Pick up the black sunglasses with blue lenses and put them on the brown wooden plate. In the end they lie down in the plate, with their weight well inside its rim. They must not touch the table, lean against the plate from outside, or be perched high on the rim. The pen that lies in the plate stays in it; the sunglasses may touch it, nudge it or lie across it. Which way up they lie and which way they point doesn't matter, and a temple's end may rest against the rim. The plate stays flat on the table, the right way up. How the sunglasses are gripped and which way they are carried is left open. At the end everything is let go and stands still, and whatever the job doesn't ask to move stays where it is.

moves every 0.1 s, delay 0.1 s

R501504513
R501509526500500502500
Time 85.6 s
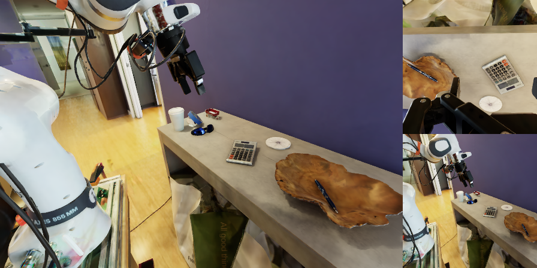C527 R494537385529596498449518584087e376450322

R502514540500499503500
R504516550501499504500
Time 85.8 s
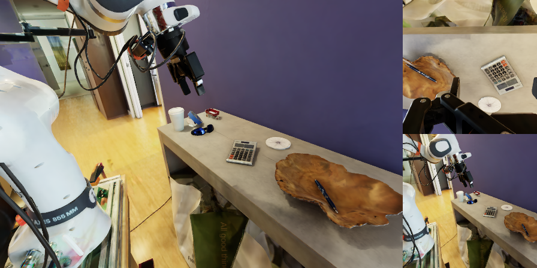C527 R493538387529596497449518584087e377449323

R506518555502500505500
R506514544502500505500
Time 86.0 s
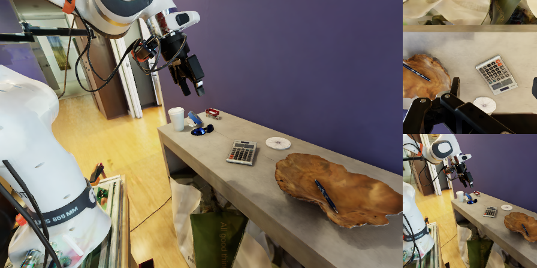C527 R493540393528596497448518583087e381447325

R506515545502500506500
R506516546502500506500
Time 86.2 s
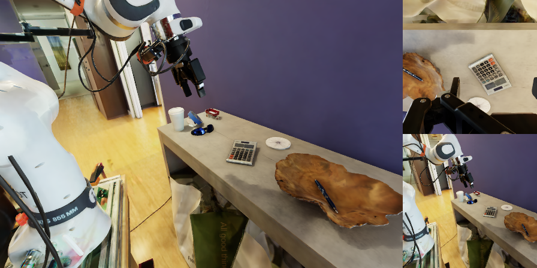C527 R493543399526597497447517583087e388444329

R506517552502500506500
R505514542502501505500
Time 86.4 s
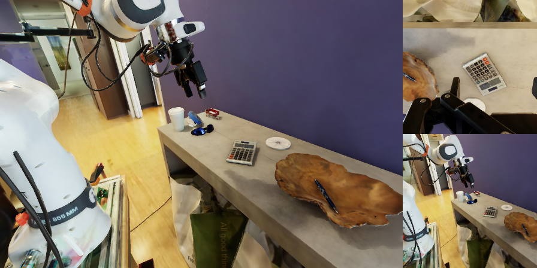C527 R493545404524597497446516583087e392443331

R506516543502501505500
R507517544502500505500
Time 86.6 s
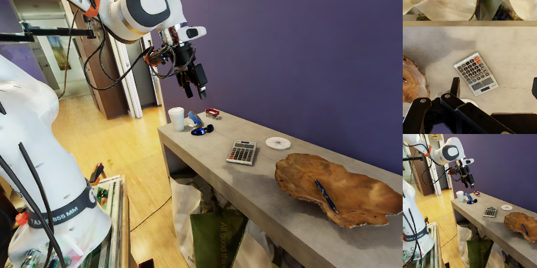C527 R493547410522598497445514583087e397442334

R508519548502500506500
R508515538501500504500
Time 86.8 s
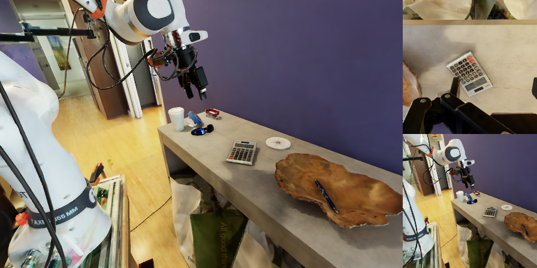C527 R492550416518598498444512582087e403441338

R510518539501500504500
R511520540501500504500
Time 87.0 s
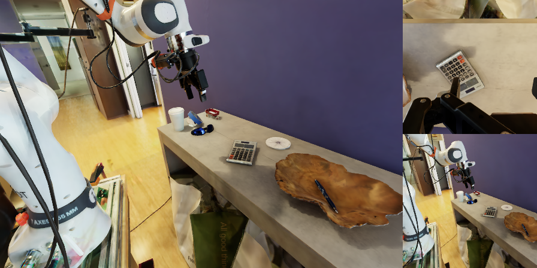C527 R492552421516599499444510582087e408440340

R512522544501500504500
R511517536500500503500
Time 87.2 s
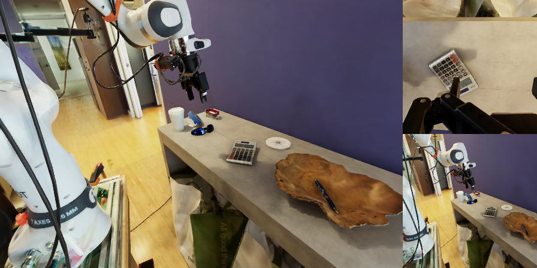C527 R492555425514599499443508582087e413441343

R512519537500500504500
R512521539500500504500
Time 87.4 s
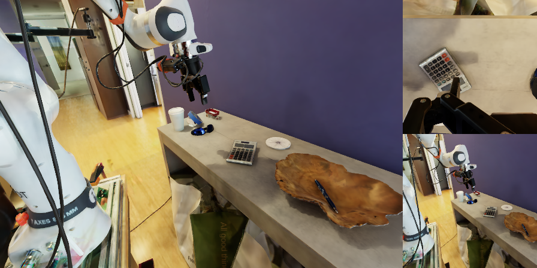C527 R493559432511599499442507582087e420441347

R512524543501500504500
R510520535501500503500
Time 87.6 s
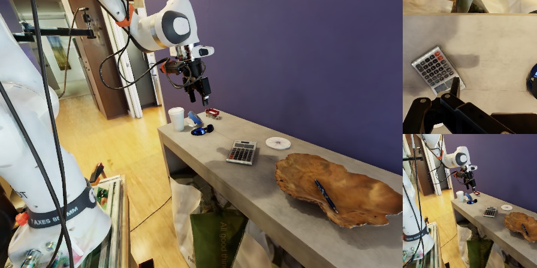C527 R493561435510600499442506581087e424442349

R510523536501500504500
R509525538501500504500
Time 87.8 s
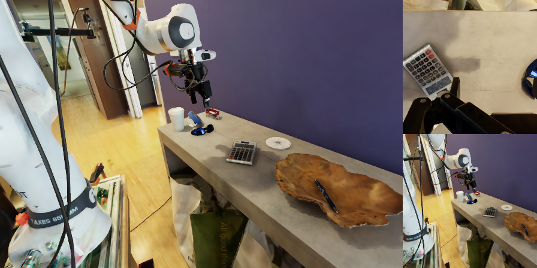C527 R493565441506600500442504581087e431444352

R509527543501500504500
R507522536
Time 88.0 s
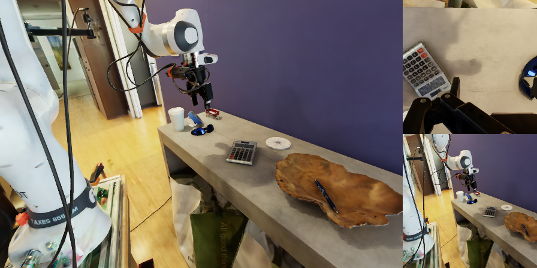C527 R494568444505600500441503581087e435446355

R507525536500500502500
R507528536500500502500
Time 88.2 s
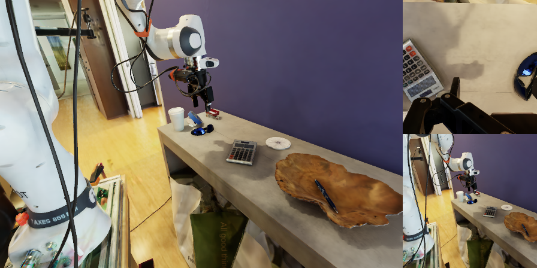C527 R494573450502600500441501581087e442449358

R508530537500500502500
R508526531
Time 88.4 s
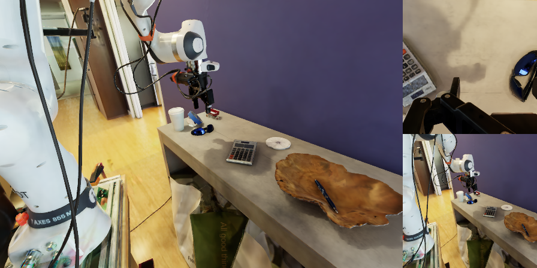C527 R494577454501600500440500580087e446452361

R509526525
R510524519
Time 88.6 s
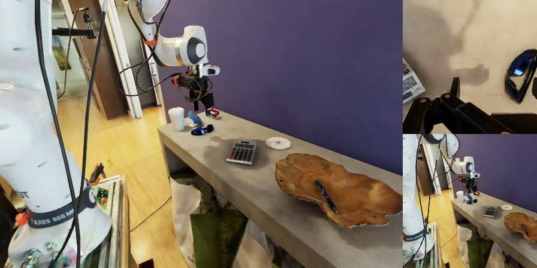C527 R493581458499600500440499580087e450455364

R510522516
R509519514
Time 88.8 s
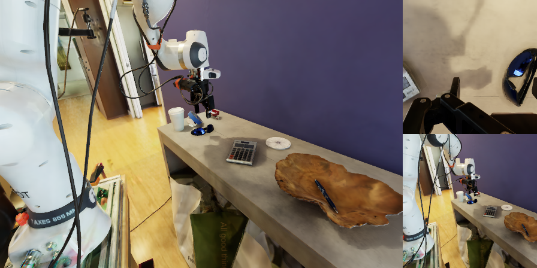C527 R494583459499600500440499580087e452457366

R509516512
R509512510
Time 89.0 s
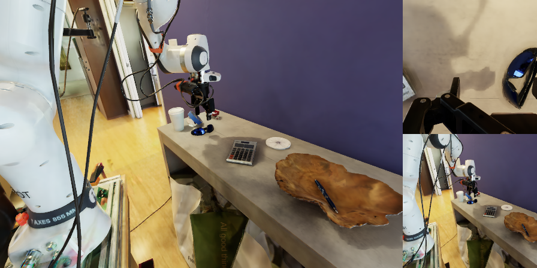C527 R494587461498600500440499580087e454459368

R509510509
R508509509
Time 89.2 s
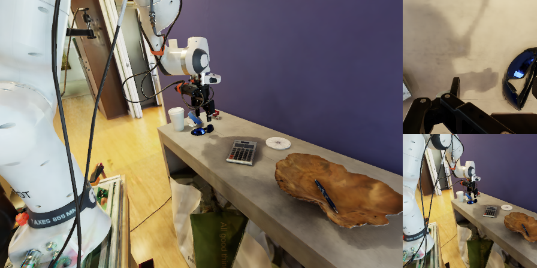C527 R494588461498600500440499580087e455460368

R508509509
R508509508
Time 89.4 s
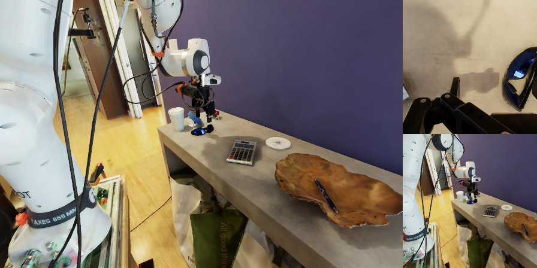C527 R494590462498600500440499580087e455461369

R508507507
R508504506
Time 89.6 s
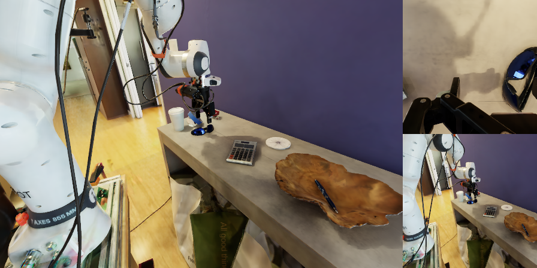C527 R494591462498600500440499580087e456462370

R508502505
R508500505
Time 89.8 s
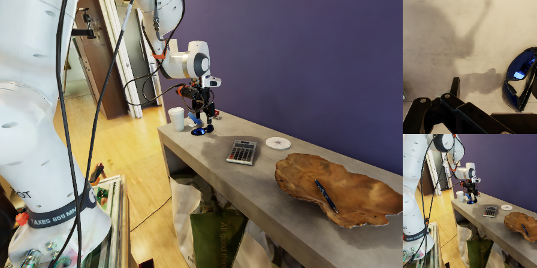C527 R494592463498600500440499580087e456462370

R508500504
R506500503
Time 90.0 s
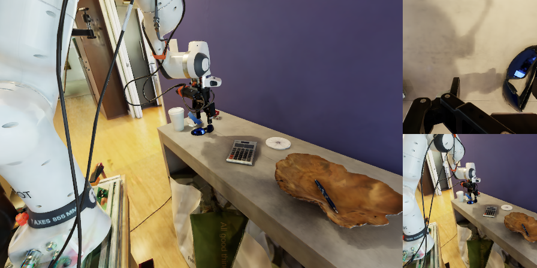C527 R495592463499600500440499580087e456462370

R504501502
R502501501
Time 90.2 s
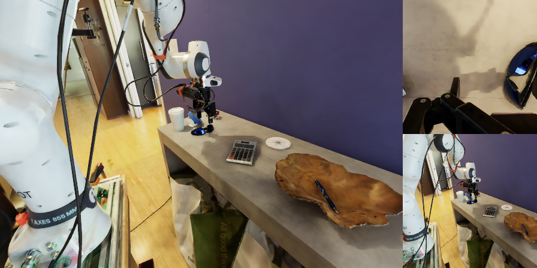C527 R496591464500600500441500581087e456463371

hold
hold
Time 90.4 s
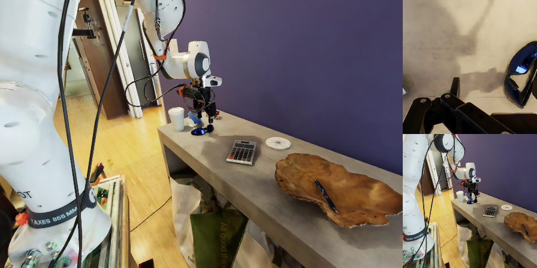C527 R496592464500600500441500581087e456463371

hold
hold
R497504514500502501488
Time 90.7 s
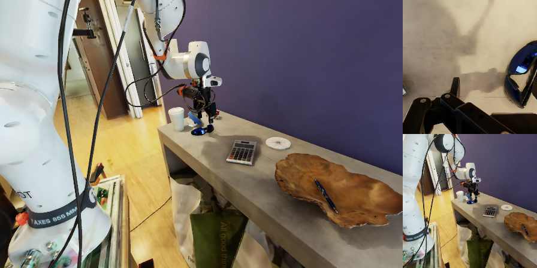C527 R496592464500600500441500581087e456463371

R494509528500504501488
R494509527500504501490
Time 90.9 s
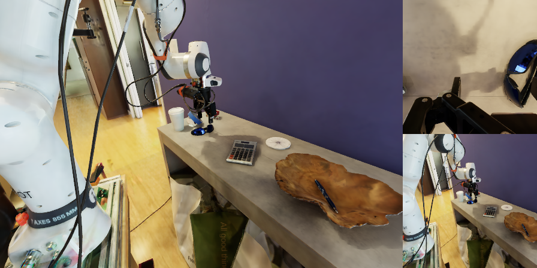C527 R496592465501600501442500581081e456463372

R493516531499505501500
R494520533499506501500
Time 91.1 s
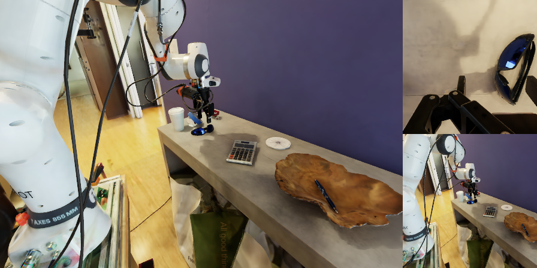C527 R494593470500600502443499582075e457466375

R497516525498505501500
R498522522498505501500
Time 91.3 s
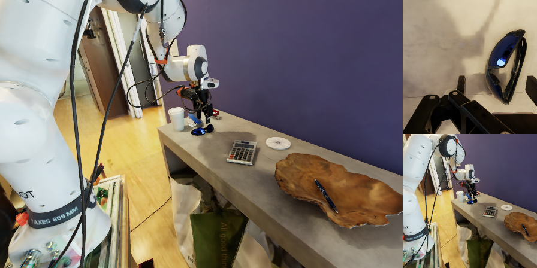C527 R493596475500600502446498584075e457469378

R500525518498506501500
R500524514498505501500
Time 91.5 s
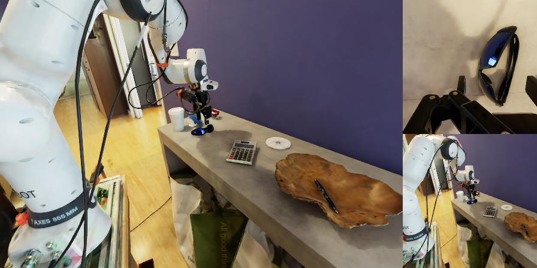C527 R492599478500600502448498585075e458472381

R501524510498504501500
R501522506
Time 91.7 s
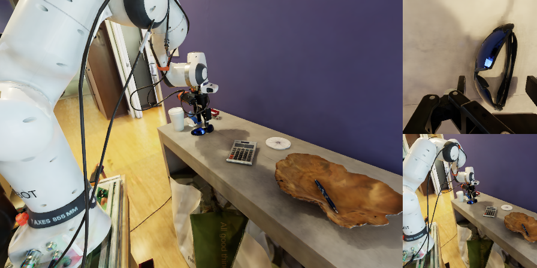C527 R492603480500600502450499587075e459475383

R502519503
R502515501
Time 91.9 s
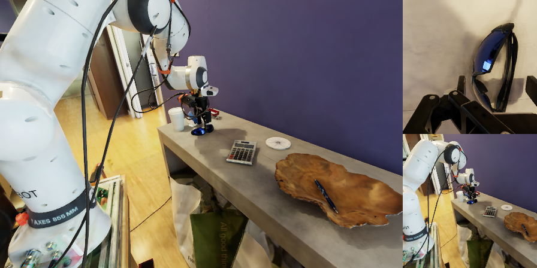C527 R492607481500600501451499587075e459478385

R502511501
R502509502
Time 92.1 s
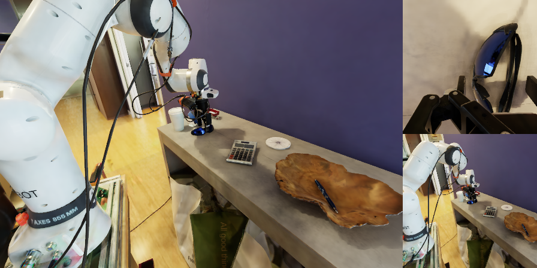C527 R492609481500600500451500587075e460480386

R501508502
R501507502
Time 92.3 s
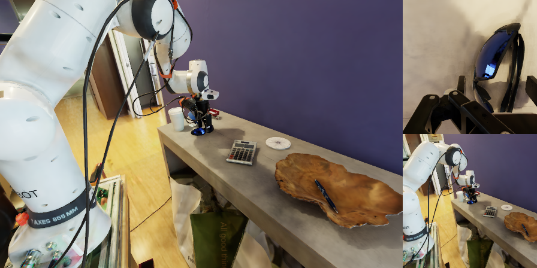C527 R492611481499600500451500587075e460481386

R501507501
R501506501
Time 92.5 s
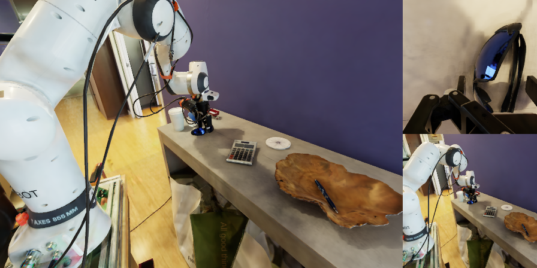C527 R492612481500600500451500587075e460481387

R501504501
R501502501
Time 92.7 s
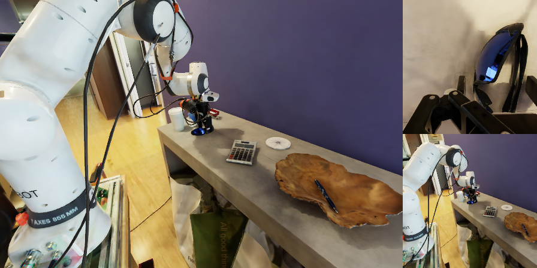C527 R492613481500600500451500587075e461482387

hold
hold
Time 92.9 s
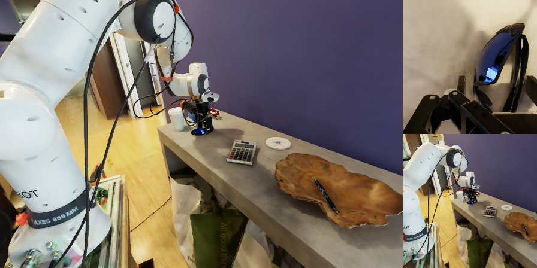C527 R492614481499600500451500587075e461482387

hold
hold
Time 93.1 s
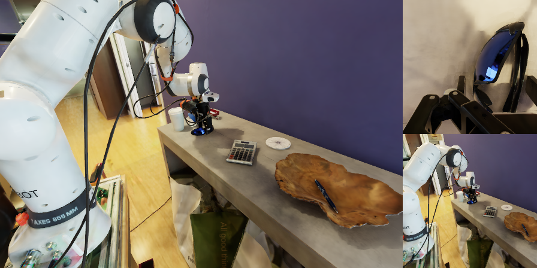C527 R492613481500600500451500587075e461482387

R500500500500500500460
R499500500500500500460
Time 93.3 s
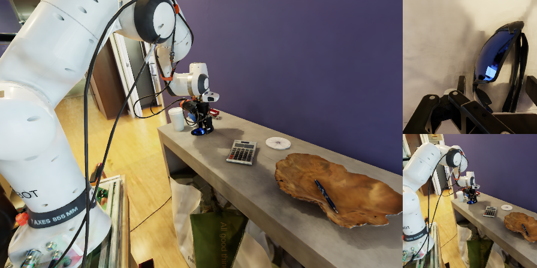C527 R492613481500600500451500587074e461482387

R499500500500500500460
R500500500500500500460
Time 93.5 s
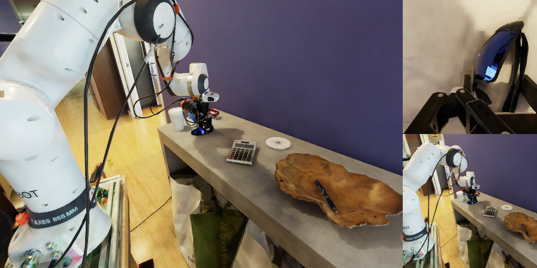C527 R492613482500600500451500587054e461482387

R500500500500500500460
R500500499500500500460
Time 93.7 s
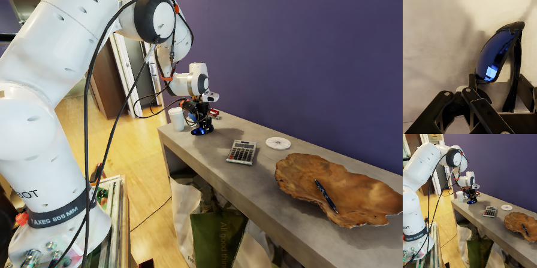C527 R492613482500600500451500587053e461482387

R500500499500500500460
R500500499500500500460
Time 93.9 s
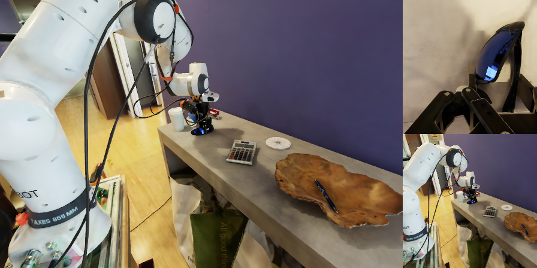C527 R492613482500600500451500587053e461482387

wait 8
R499491499
R499482499
R499464499
R499446499
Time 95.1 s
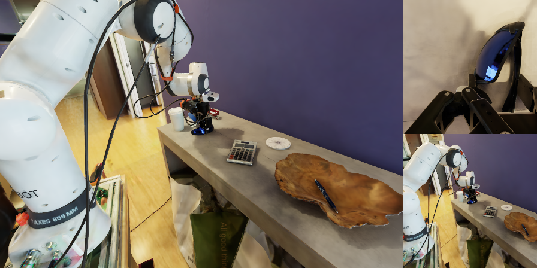C527 R493613482500600501452499587053e460482387

R497436497
R493433494
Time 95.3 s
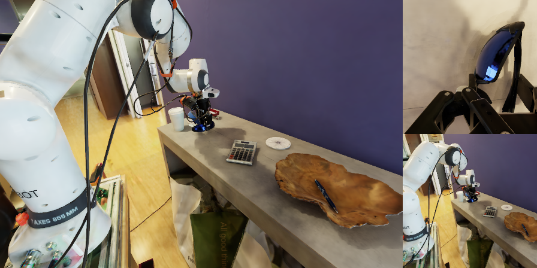C527 R494607483502600502452499587053e459479386

R490450492498499503490
R489469489498499504490
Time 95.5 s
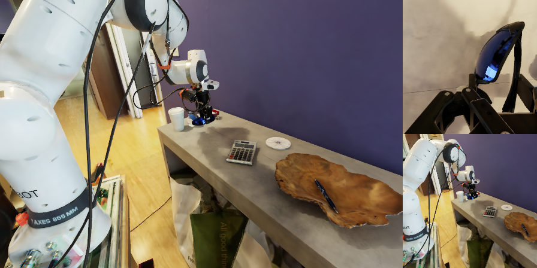C527 R495596484504600502452500588053e457474384

R489486488498498505490
R489495489498498505490
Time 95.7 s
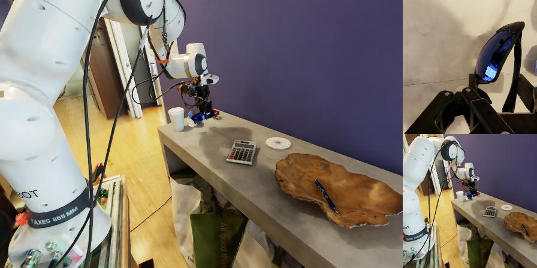C527 R495593484504600502452501588053e456473383

R489497490499498505490
R490495492499499505490
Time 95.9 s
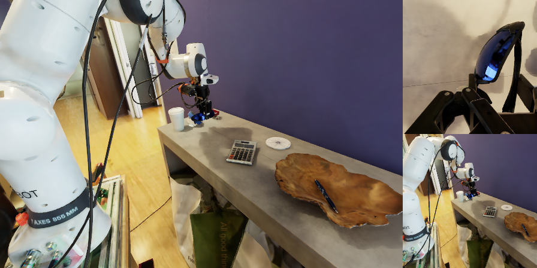C527 R494594483503600501452501588053e456473383

R492494494499499504490
R495493495
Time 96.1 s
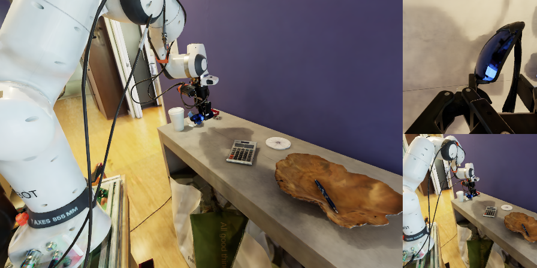C527 R493594482501600501452500588053e457472383

R497494497
R498496498
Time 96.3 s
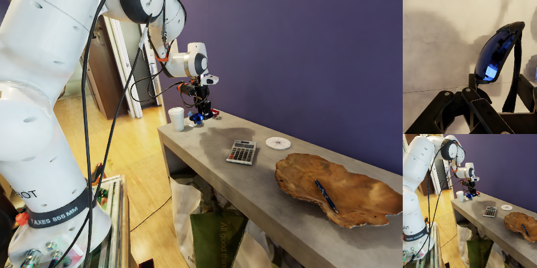C527 R493593482500600500451500587053e457472382

hold
hold
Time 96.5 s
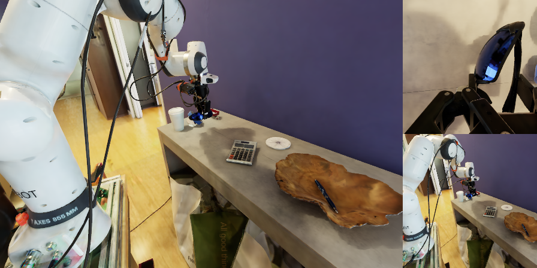C527 R492592481499600500451500587053e456471381

hold
R501502501
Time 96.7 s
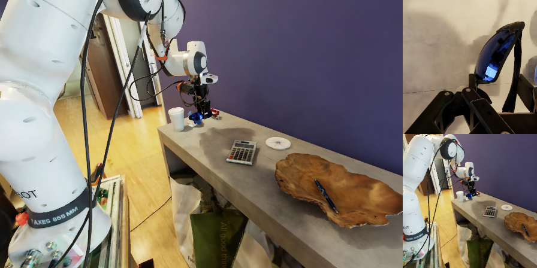C527 R492592481499600500451500587053e456471381

R501501501
R501501502
R501501502
R501501502
R501501502
R501501502
R509495492
R516488482500501500490
R524487471500503500490
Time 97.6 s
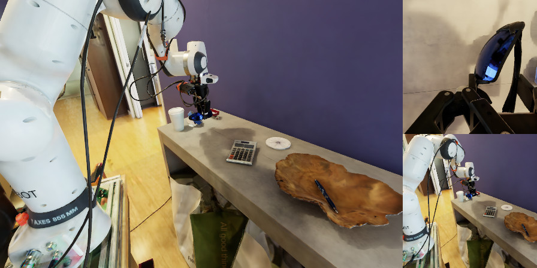C527 R493592481499600500451500587053e456471381

R527487461500503500490
R527489456500503499490
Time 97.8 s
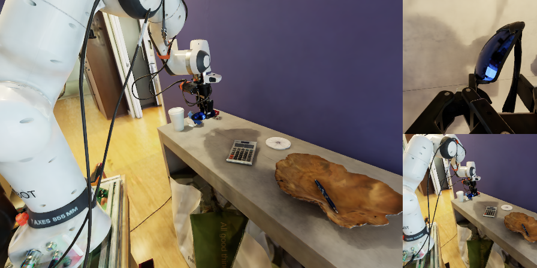C527 R497590477499600500453500588053e457469379

R519492464
R518494466501502499490
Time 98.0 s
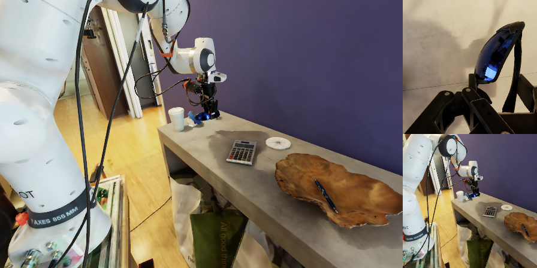C527 R503589470499600499455500589053e458467375

R518495466501503499490
R522496462501504499490
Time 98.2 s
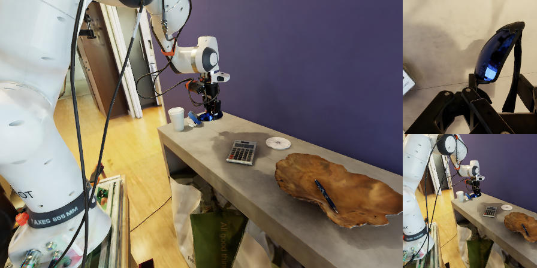C527 R505588466499600499456500590053e458466373

R519496469501503499490
R521496468502503499490
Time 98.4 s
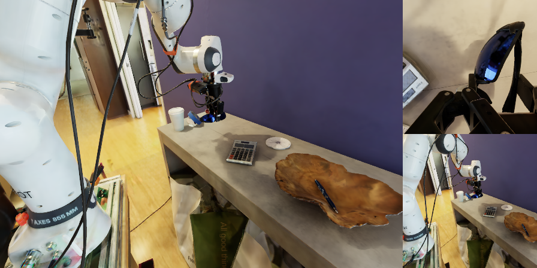C527 R508588461499600499459501591053e458464371

R522497467502503499490
R524497463502504498490
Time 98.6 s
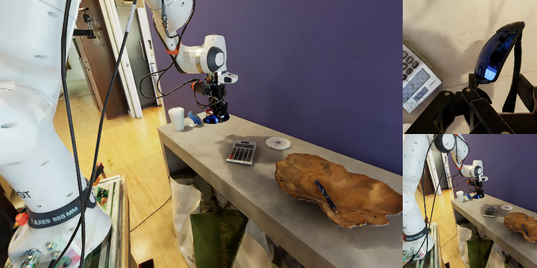C527 R512588457498600499461500592053e459463369

R520497469501503498490
R520497468501503498490
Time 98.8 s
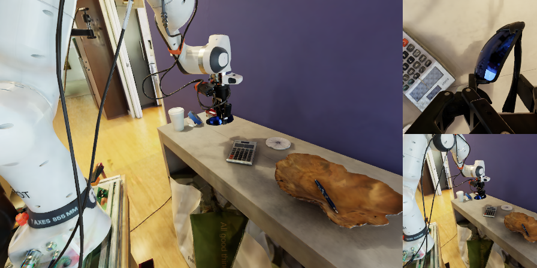C527 R516588451498600499463500593053e459462367

R521497468501504499490
R524497464502504499490
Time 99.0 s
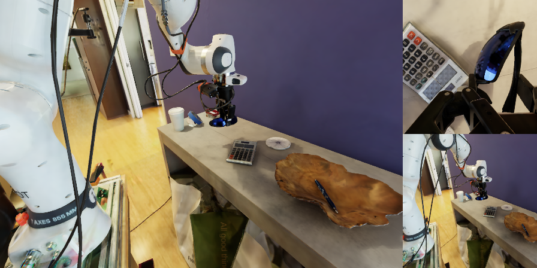C527 R519588447499600499465501594053e459461365

R520497471502503498490
R521497469502503498490
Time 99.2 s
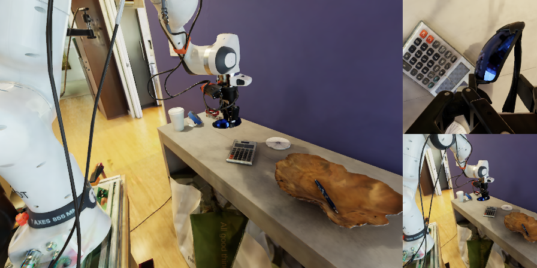C527 R523588442498600499468500595053e459461363

R522497468501504498490
R524497465501505499490
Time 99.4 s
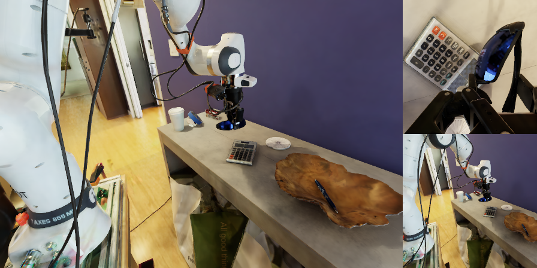C527 R526588437499600499470500595053e460460361

R520497472501504499490
R521497471501504498490
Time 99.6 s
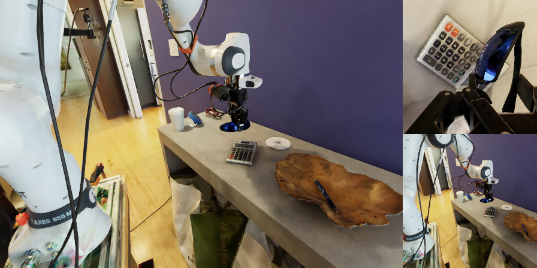C527 R530588432498600499473501596053e460460360

R522497469501504498490
R525497466502504498490
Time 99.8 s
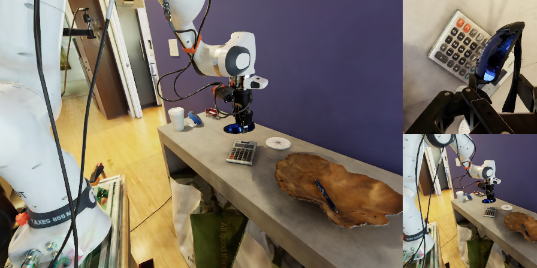C527 R533588427499600499475501597053e461459358

R520497472502503499490
R522497470502504499490
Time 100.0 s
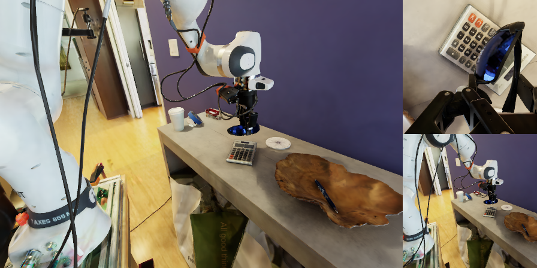C527 R537588422499600499478501598053e461459357

R523498469501504498490
R526498466501505498490
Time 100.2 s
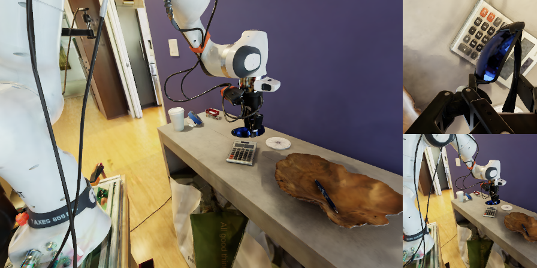C527 R541588416498600499481500598053e462459355

R521498473501503498490
R523497473501503498490
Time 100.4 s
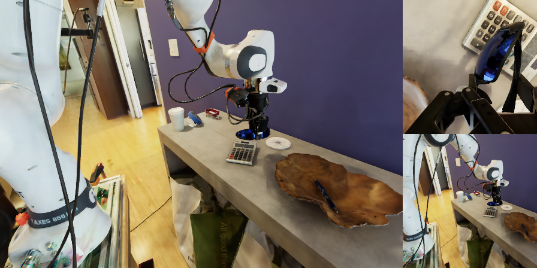C527 R544588412499600499484501599053e463459353

R525497472501504498490
R529497468501505498490
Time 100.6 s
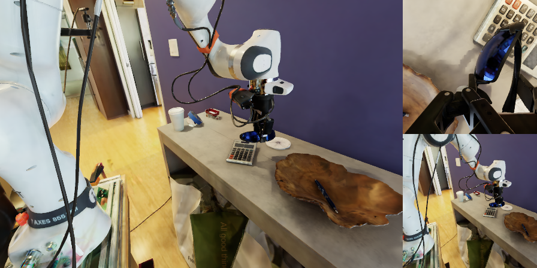C527 R547588407499600499486501599053e463459352

R526497475501503499490
R527497474501503499490
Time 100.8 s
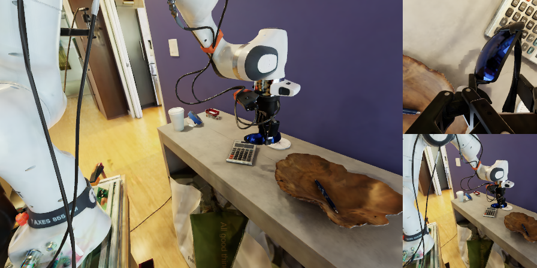C527 R550588402499600499489501599053e464459351

R529498473501503499490
R531500469501504499490
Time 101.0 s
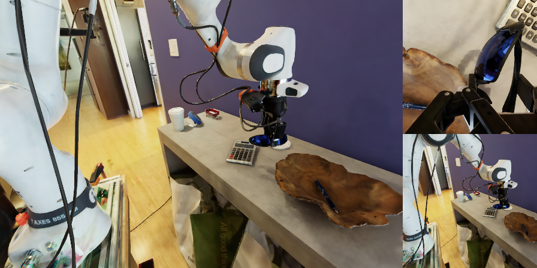C527 R554587397500600500492500600053e464459349

R527502475501503500490
R528504474501503500490
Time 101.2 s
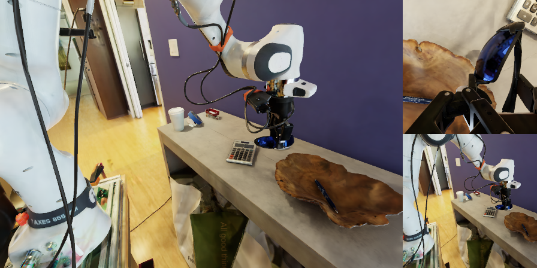C527 R557586392500600500494500600053e465459348

R530506473501503501490
R533506470500503501490
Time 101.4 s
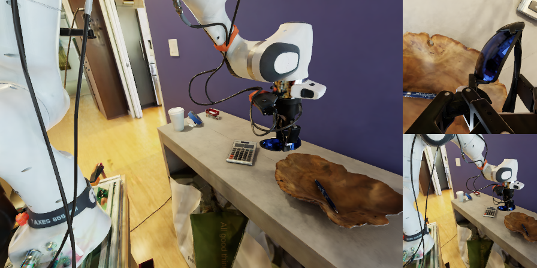C527 R561586387501600500496500600053e466460346

R528506476
R529508475500502501490
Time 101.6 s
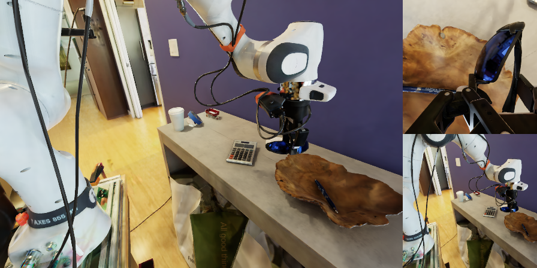C527 R565586381501600500499500600053e468461345

R530510473500502501490
R532511471500502501490
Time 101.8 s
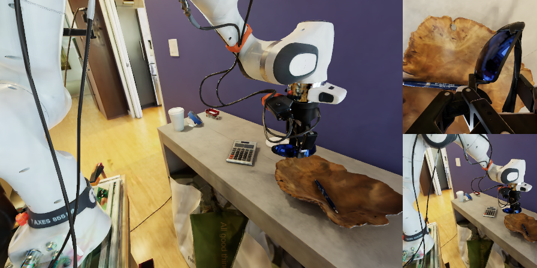C527 R567587379501600500500500600053e469462344

R529511475
R526515480
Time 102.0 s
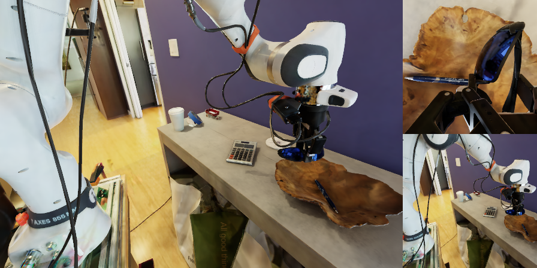C527 R571587374501600500501500600053e471464343

R522517485
R519518489
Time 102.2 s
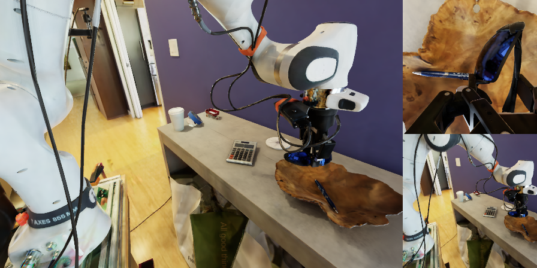C527 R574589370501600500502500600053e473465342

R517517491
R515515493501500500490
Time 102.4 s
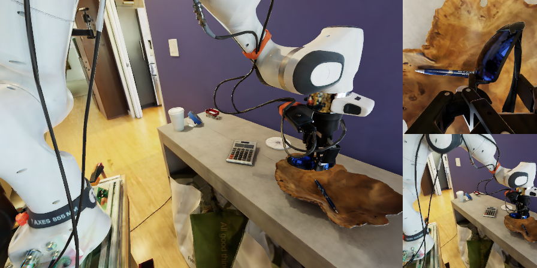C527 R575591368500600500502500600053e474467341

R514513494
R514511495
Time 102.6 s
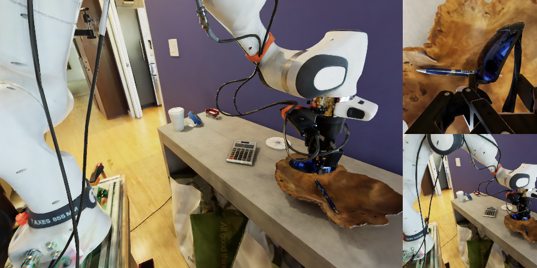C527 R576593367500600500503500600053e475468341

R514511495
R514511496
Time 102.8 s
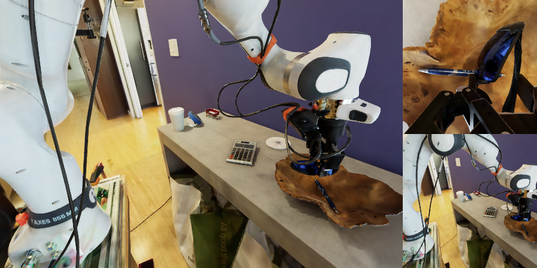C527 R577593366499600500503500600053e476469341

R514511496
R513510497
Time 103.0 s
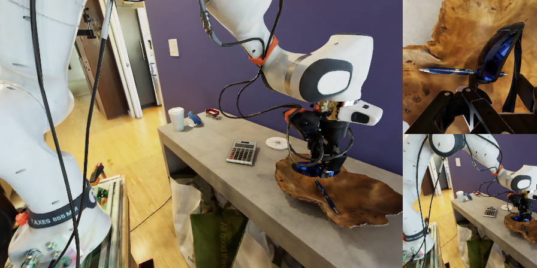C527 R578594365499600500503500600053e477470340

R512508499
R511506500
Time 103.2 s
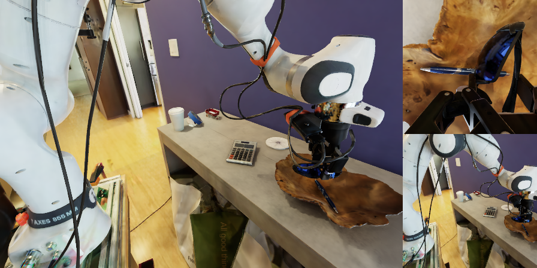C527 R578595364499600500503500600053e477470340

R510505501
R510505501
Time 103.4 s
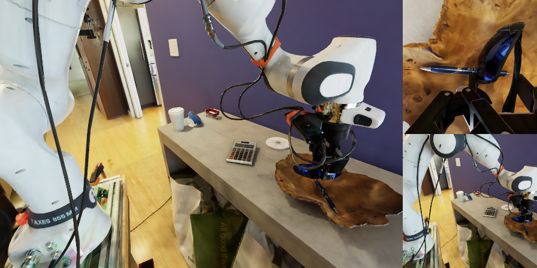C527 R578595364499600500503500600053e478471340

R508505501
R506504501
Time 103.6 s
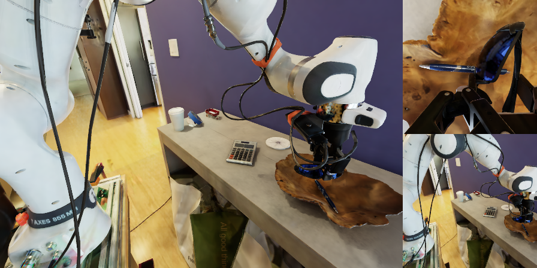C527 R580596364500600501502499600053e478472340

R504503501
R502501501
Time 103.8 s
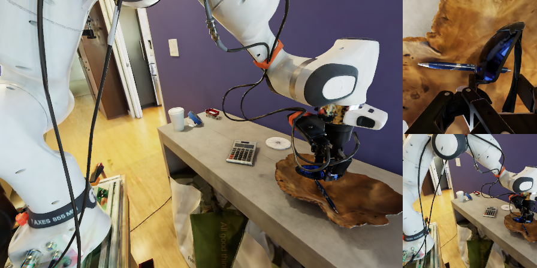C527 R580596364500600501502499600053e479472340

hold
hold
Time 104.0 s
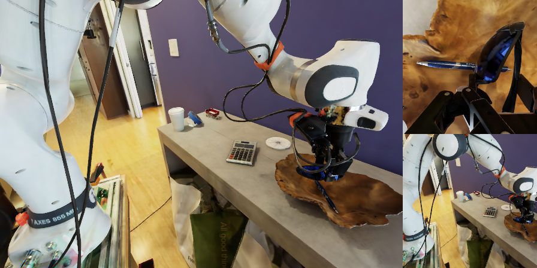C527 R581597364500600501502499600053e479473340

hold
R498499500
R498499500
R498499500
R498499500
R498499499
R498499499
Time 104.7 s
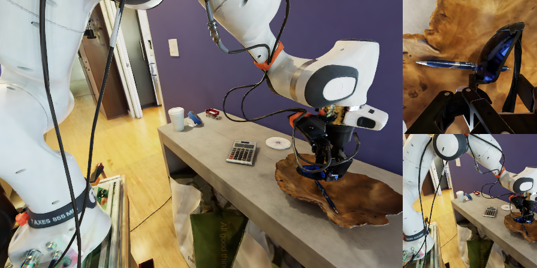C527 R581597364500600501502499600053e479473341

R498499499
R498499500
R498499500
R498505500
R497511499
R497511499
R498514499
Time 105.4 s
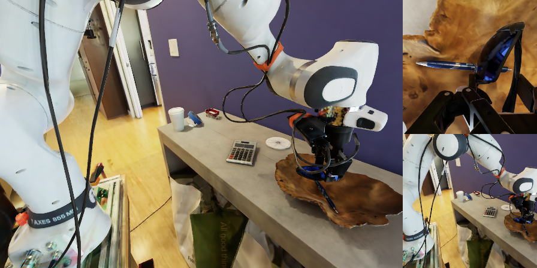C527 R581598364500600501502499600053e479473341

R500515500
R501516500
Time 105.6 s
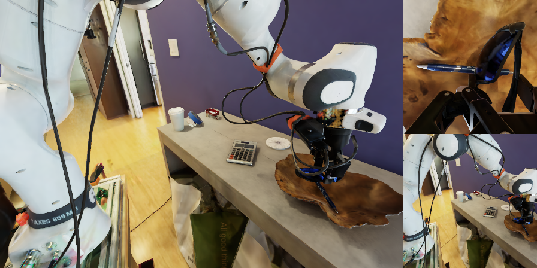C527 R580599364500600501502499600053e479473341

R501516501
R501516501
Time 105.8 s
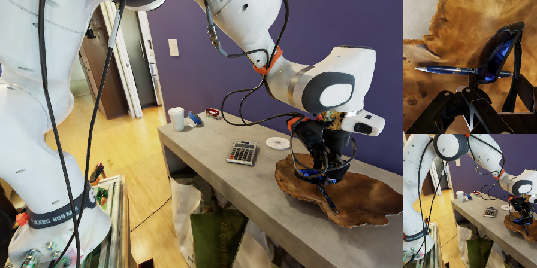C527 R580600364500600501502499600053e480474341

R502515501
R502514501
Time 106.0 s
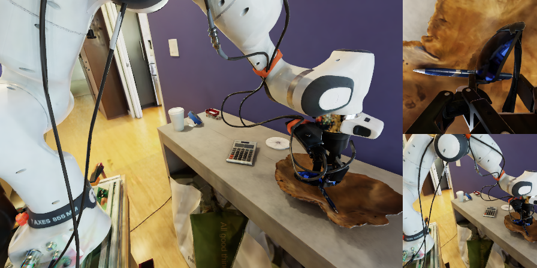C527 R580602364500600501502499600053e480474341

R502511500
R502508500
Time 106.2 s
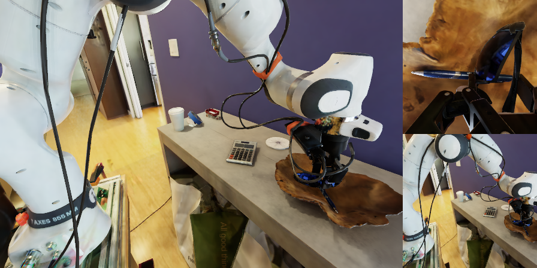C527 R580603364500600501502499600053e481475341

R503506500
R503505501
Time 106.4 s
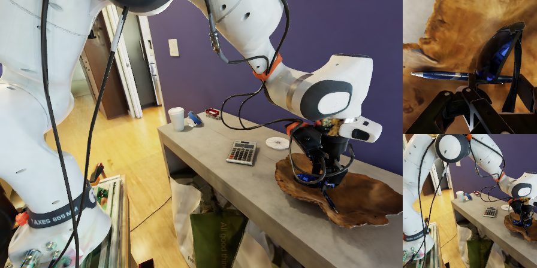C527 R580604364500600501502499600053e481475341

R503505501
R503505501
R503505501
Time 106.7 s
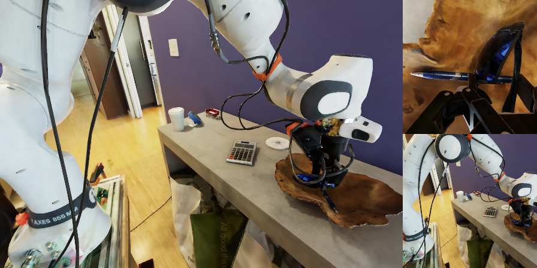C527 R580604364500600501502499600053e481475341

R503504500
R503502500
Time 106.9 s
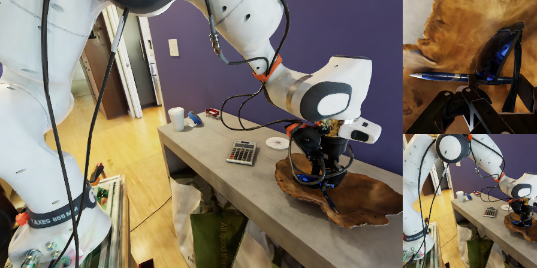C527 R580605364500600501502499600053e481476341

R503501500
R503499500
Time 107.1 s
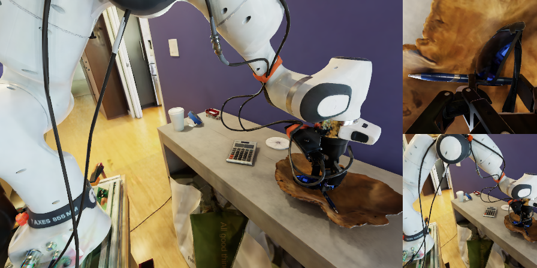C527 R580605364500600501502499600053e482476341

hold
hold
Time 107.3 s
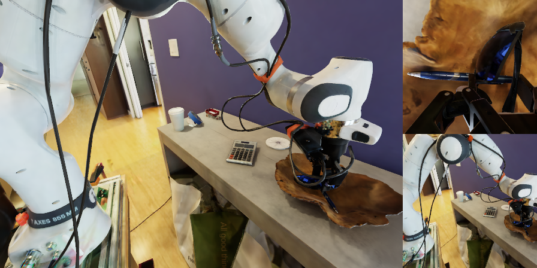C527 R580605364500600501502499600053e482477341

hold
hold
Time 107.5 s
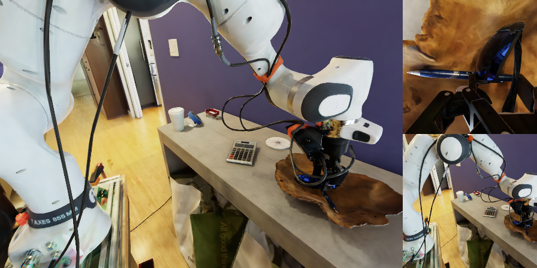C527 R581605364501600501502499600053e482477341

R498500499
R498500499
R498500499
R498500499
hold
R498500499499500501521
R498500499499500501521
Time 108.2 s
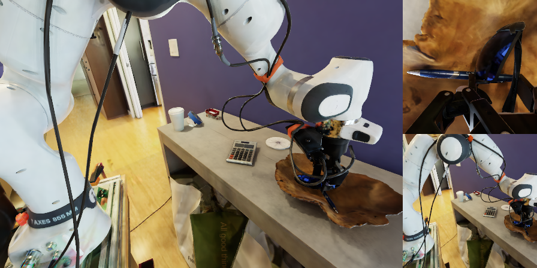C527 R581605364501600501502499600053e482477341

R499500499499500501521
R500499500500500500515
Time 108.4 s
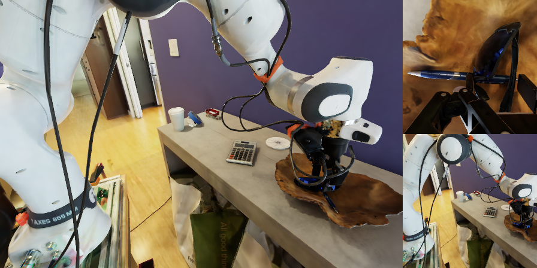C527 R580605364500600501502499600063e482477341

R500499500500500500506
hold
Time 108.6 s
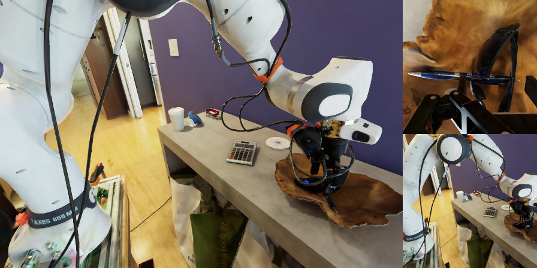C527 R580605364500600500502500600074e482477341

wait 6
R500489500
R500478500
R499457500500500500507
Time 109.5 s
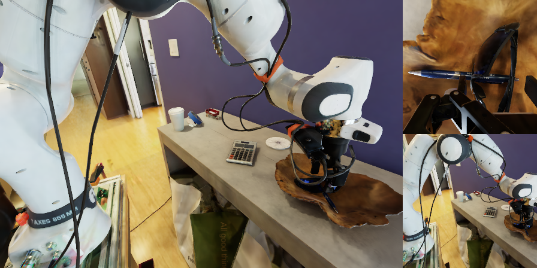C527 R581605364500600500502500600074e482476341

R498439501500500500507
R496425501500500500512
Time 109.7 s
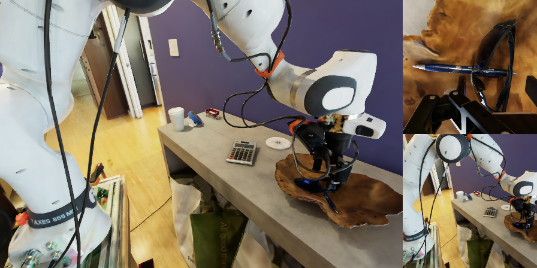C527 R582600364500600500502500600078e480475341

R494419502501500500506
R492442503501500500505
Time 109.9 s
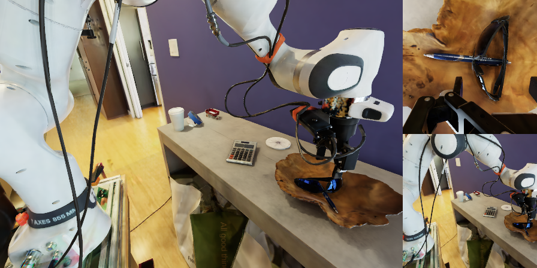C527 R582589363500600499502501600085e477470341

R492467504
R492490505
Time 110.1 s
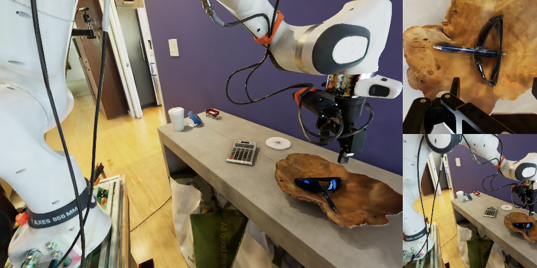C527 R582578363501600498502502600087e474466341

R492503505503500502500
R492505505503500502500
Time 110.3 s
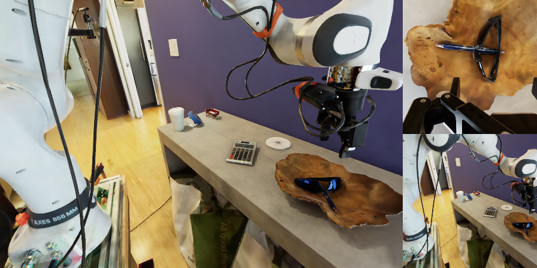C527 R582576363501600498502502600087e473465340

R494504505503500501500
R496503505503500501500
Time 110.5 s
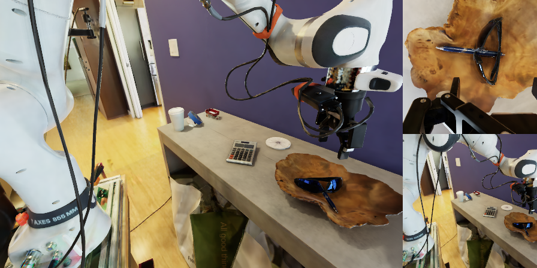C527 R581577363500600498502502600087e473465340

R498501504
R499500502
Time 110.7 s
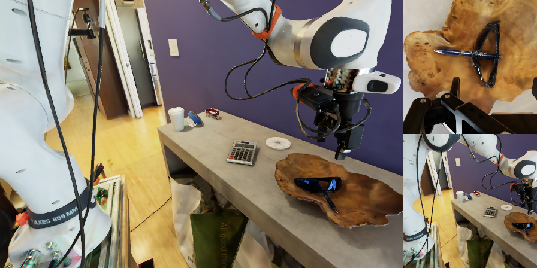C527 R580578364499600499502501600087e473465341

hold
hold
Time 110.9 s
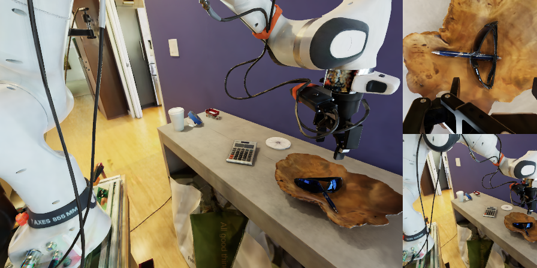C527 R580578364499600500502500600087e473465340

hold
hold
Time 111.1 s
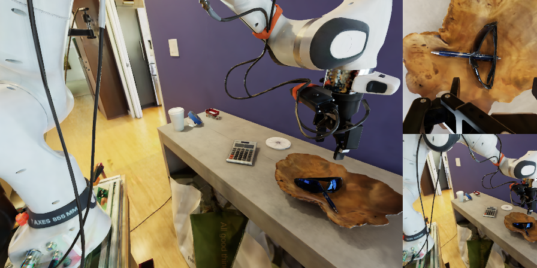C527 R580578364499600500502500600087e473465340

hold
hold
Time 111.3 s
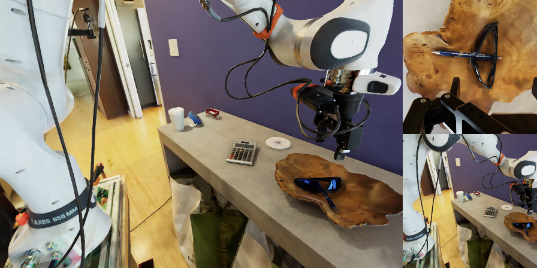C527 R580578364499600500502500600087e473465340

hold
hold
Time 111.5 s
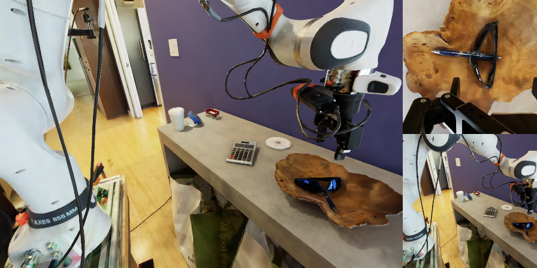C527 R580578364499600500501500600087e473465340

hold
hold
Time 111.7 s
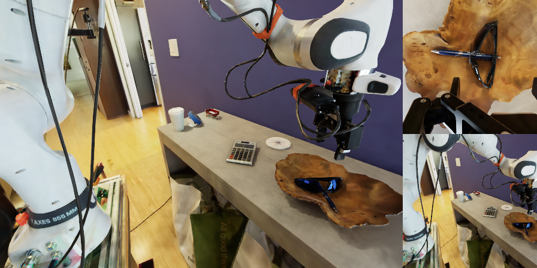C527 R580578364499600500501500600087e473465340

hold
hold
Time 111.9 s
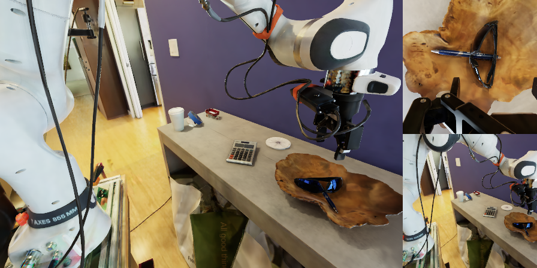C527 R580578364500600500501500600087e473465340

hold
hold
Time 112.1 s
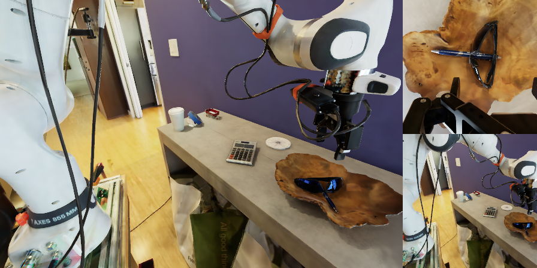C527 R580578364500600500501500600087e473465340

hold
hold
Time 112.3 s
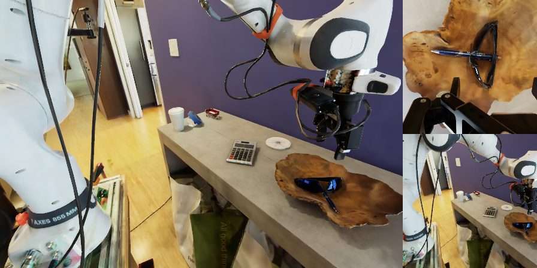C527 R580578364500600500501500600087e473465340

hold
hold
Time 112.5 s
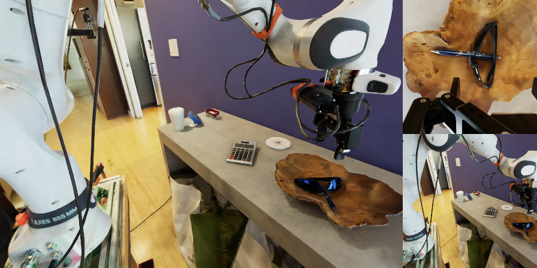C527 R580578364500600500501500600087e472465340

hold
hold
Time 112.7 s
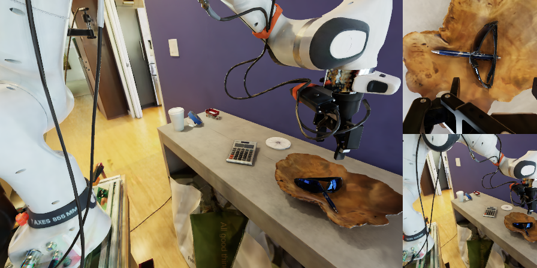C527 R580578364500600500501500600087e472465340

done
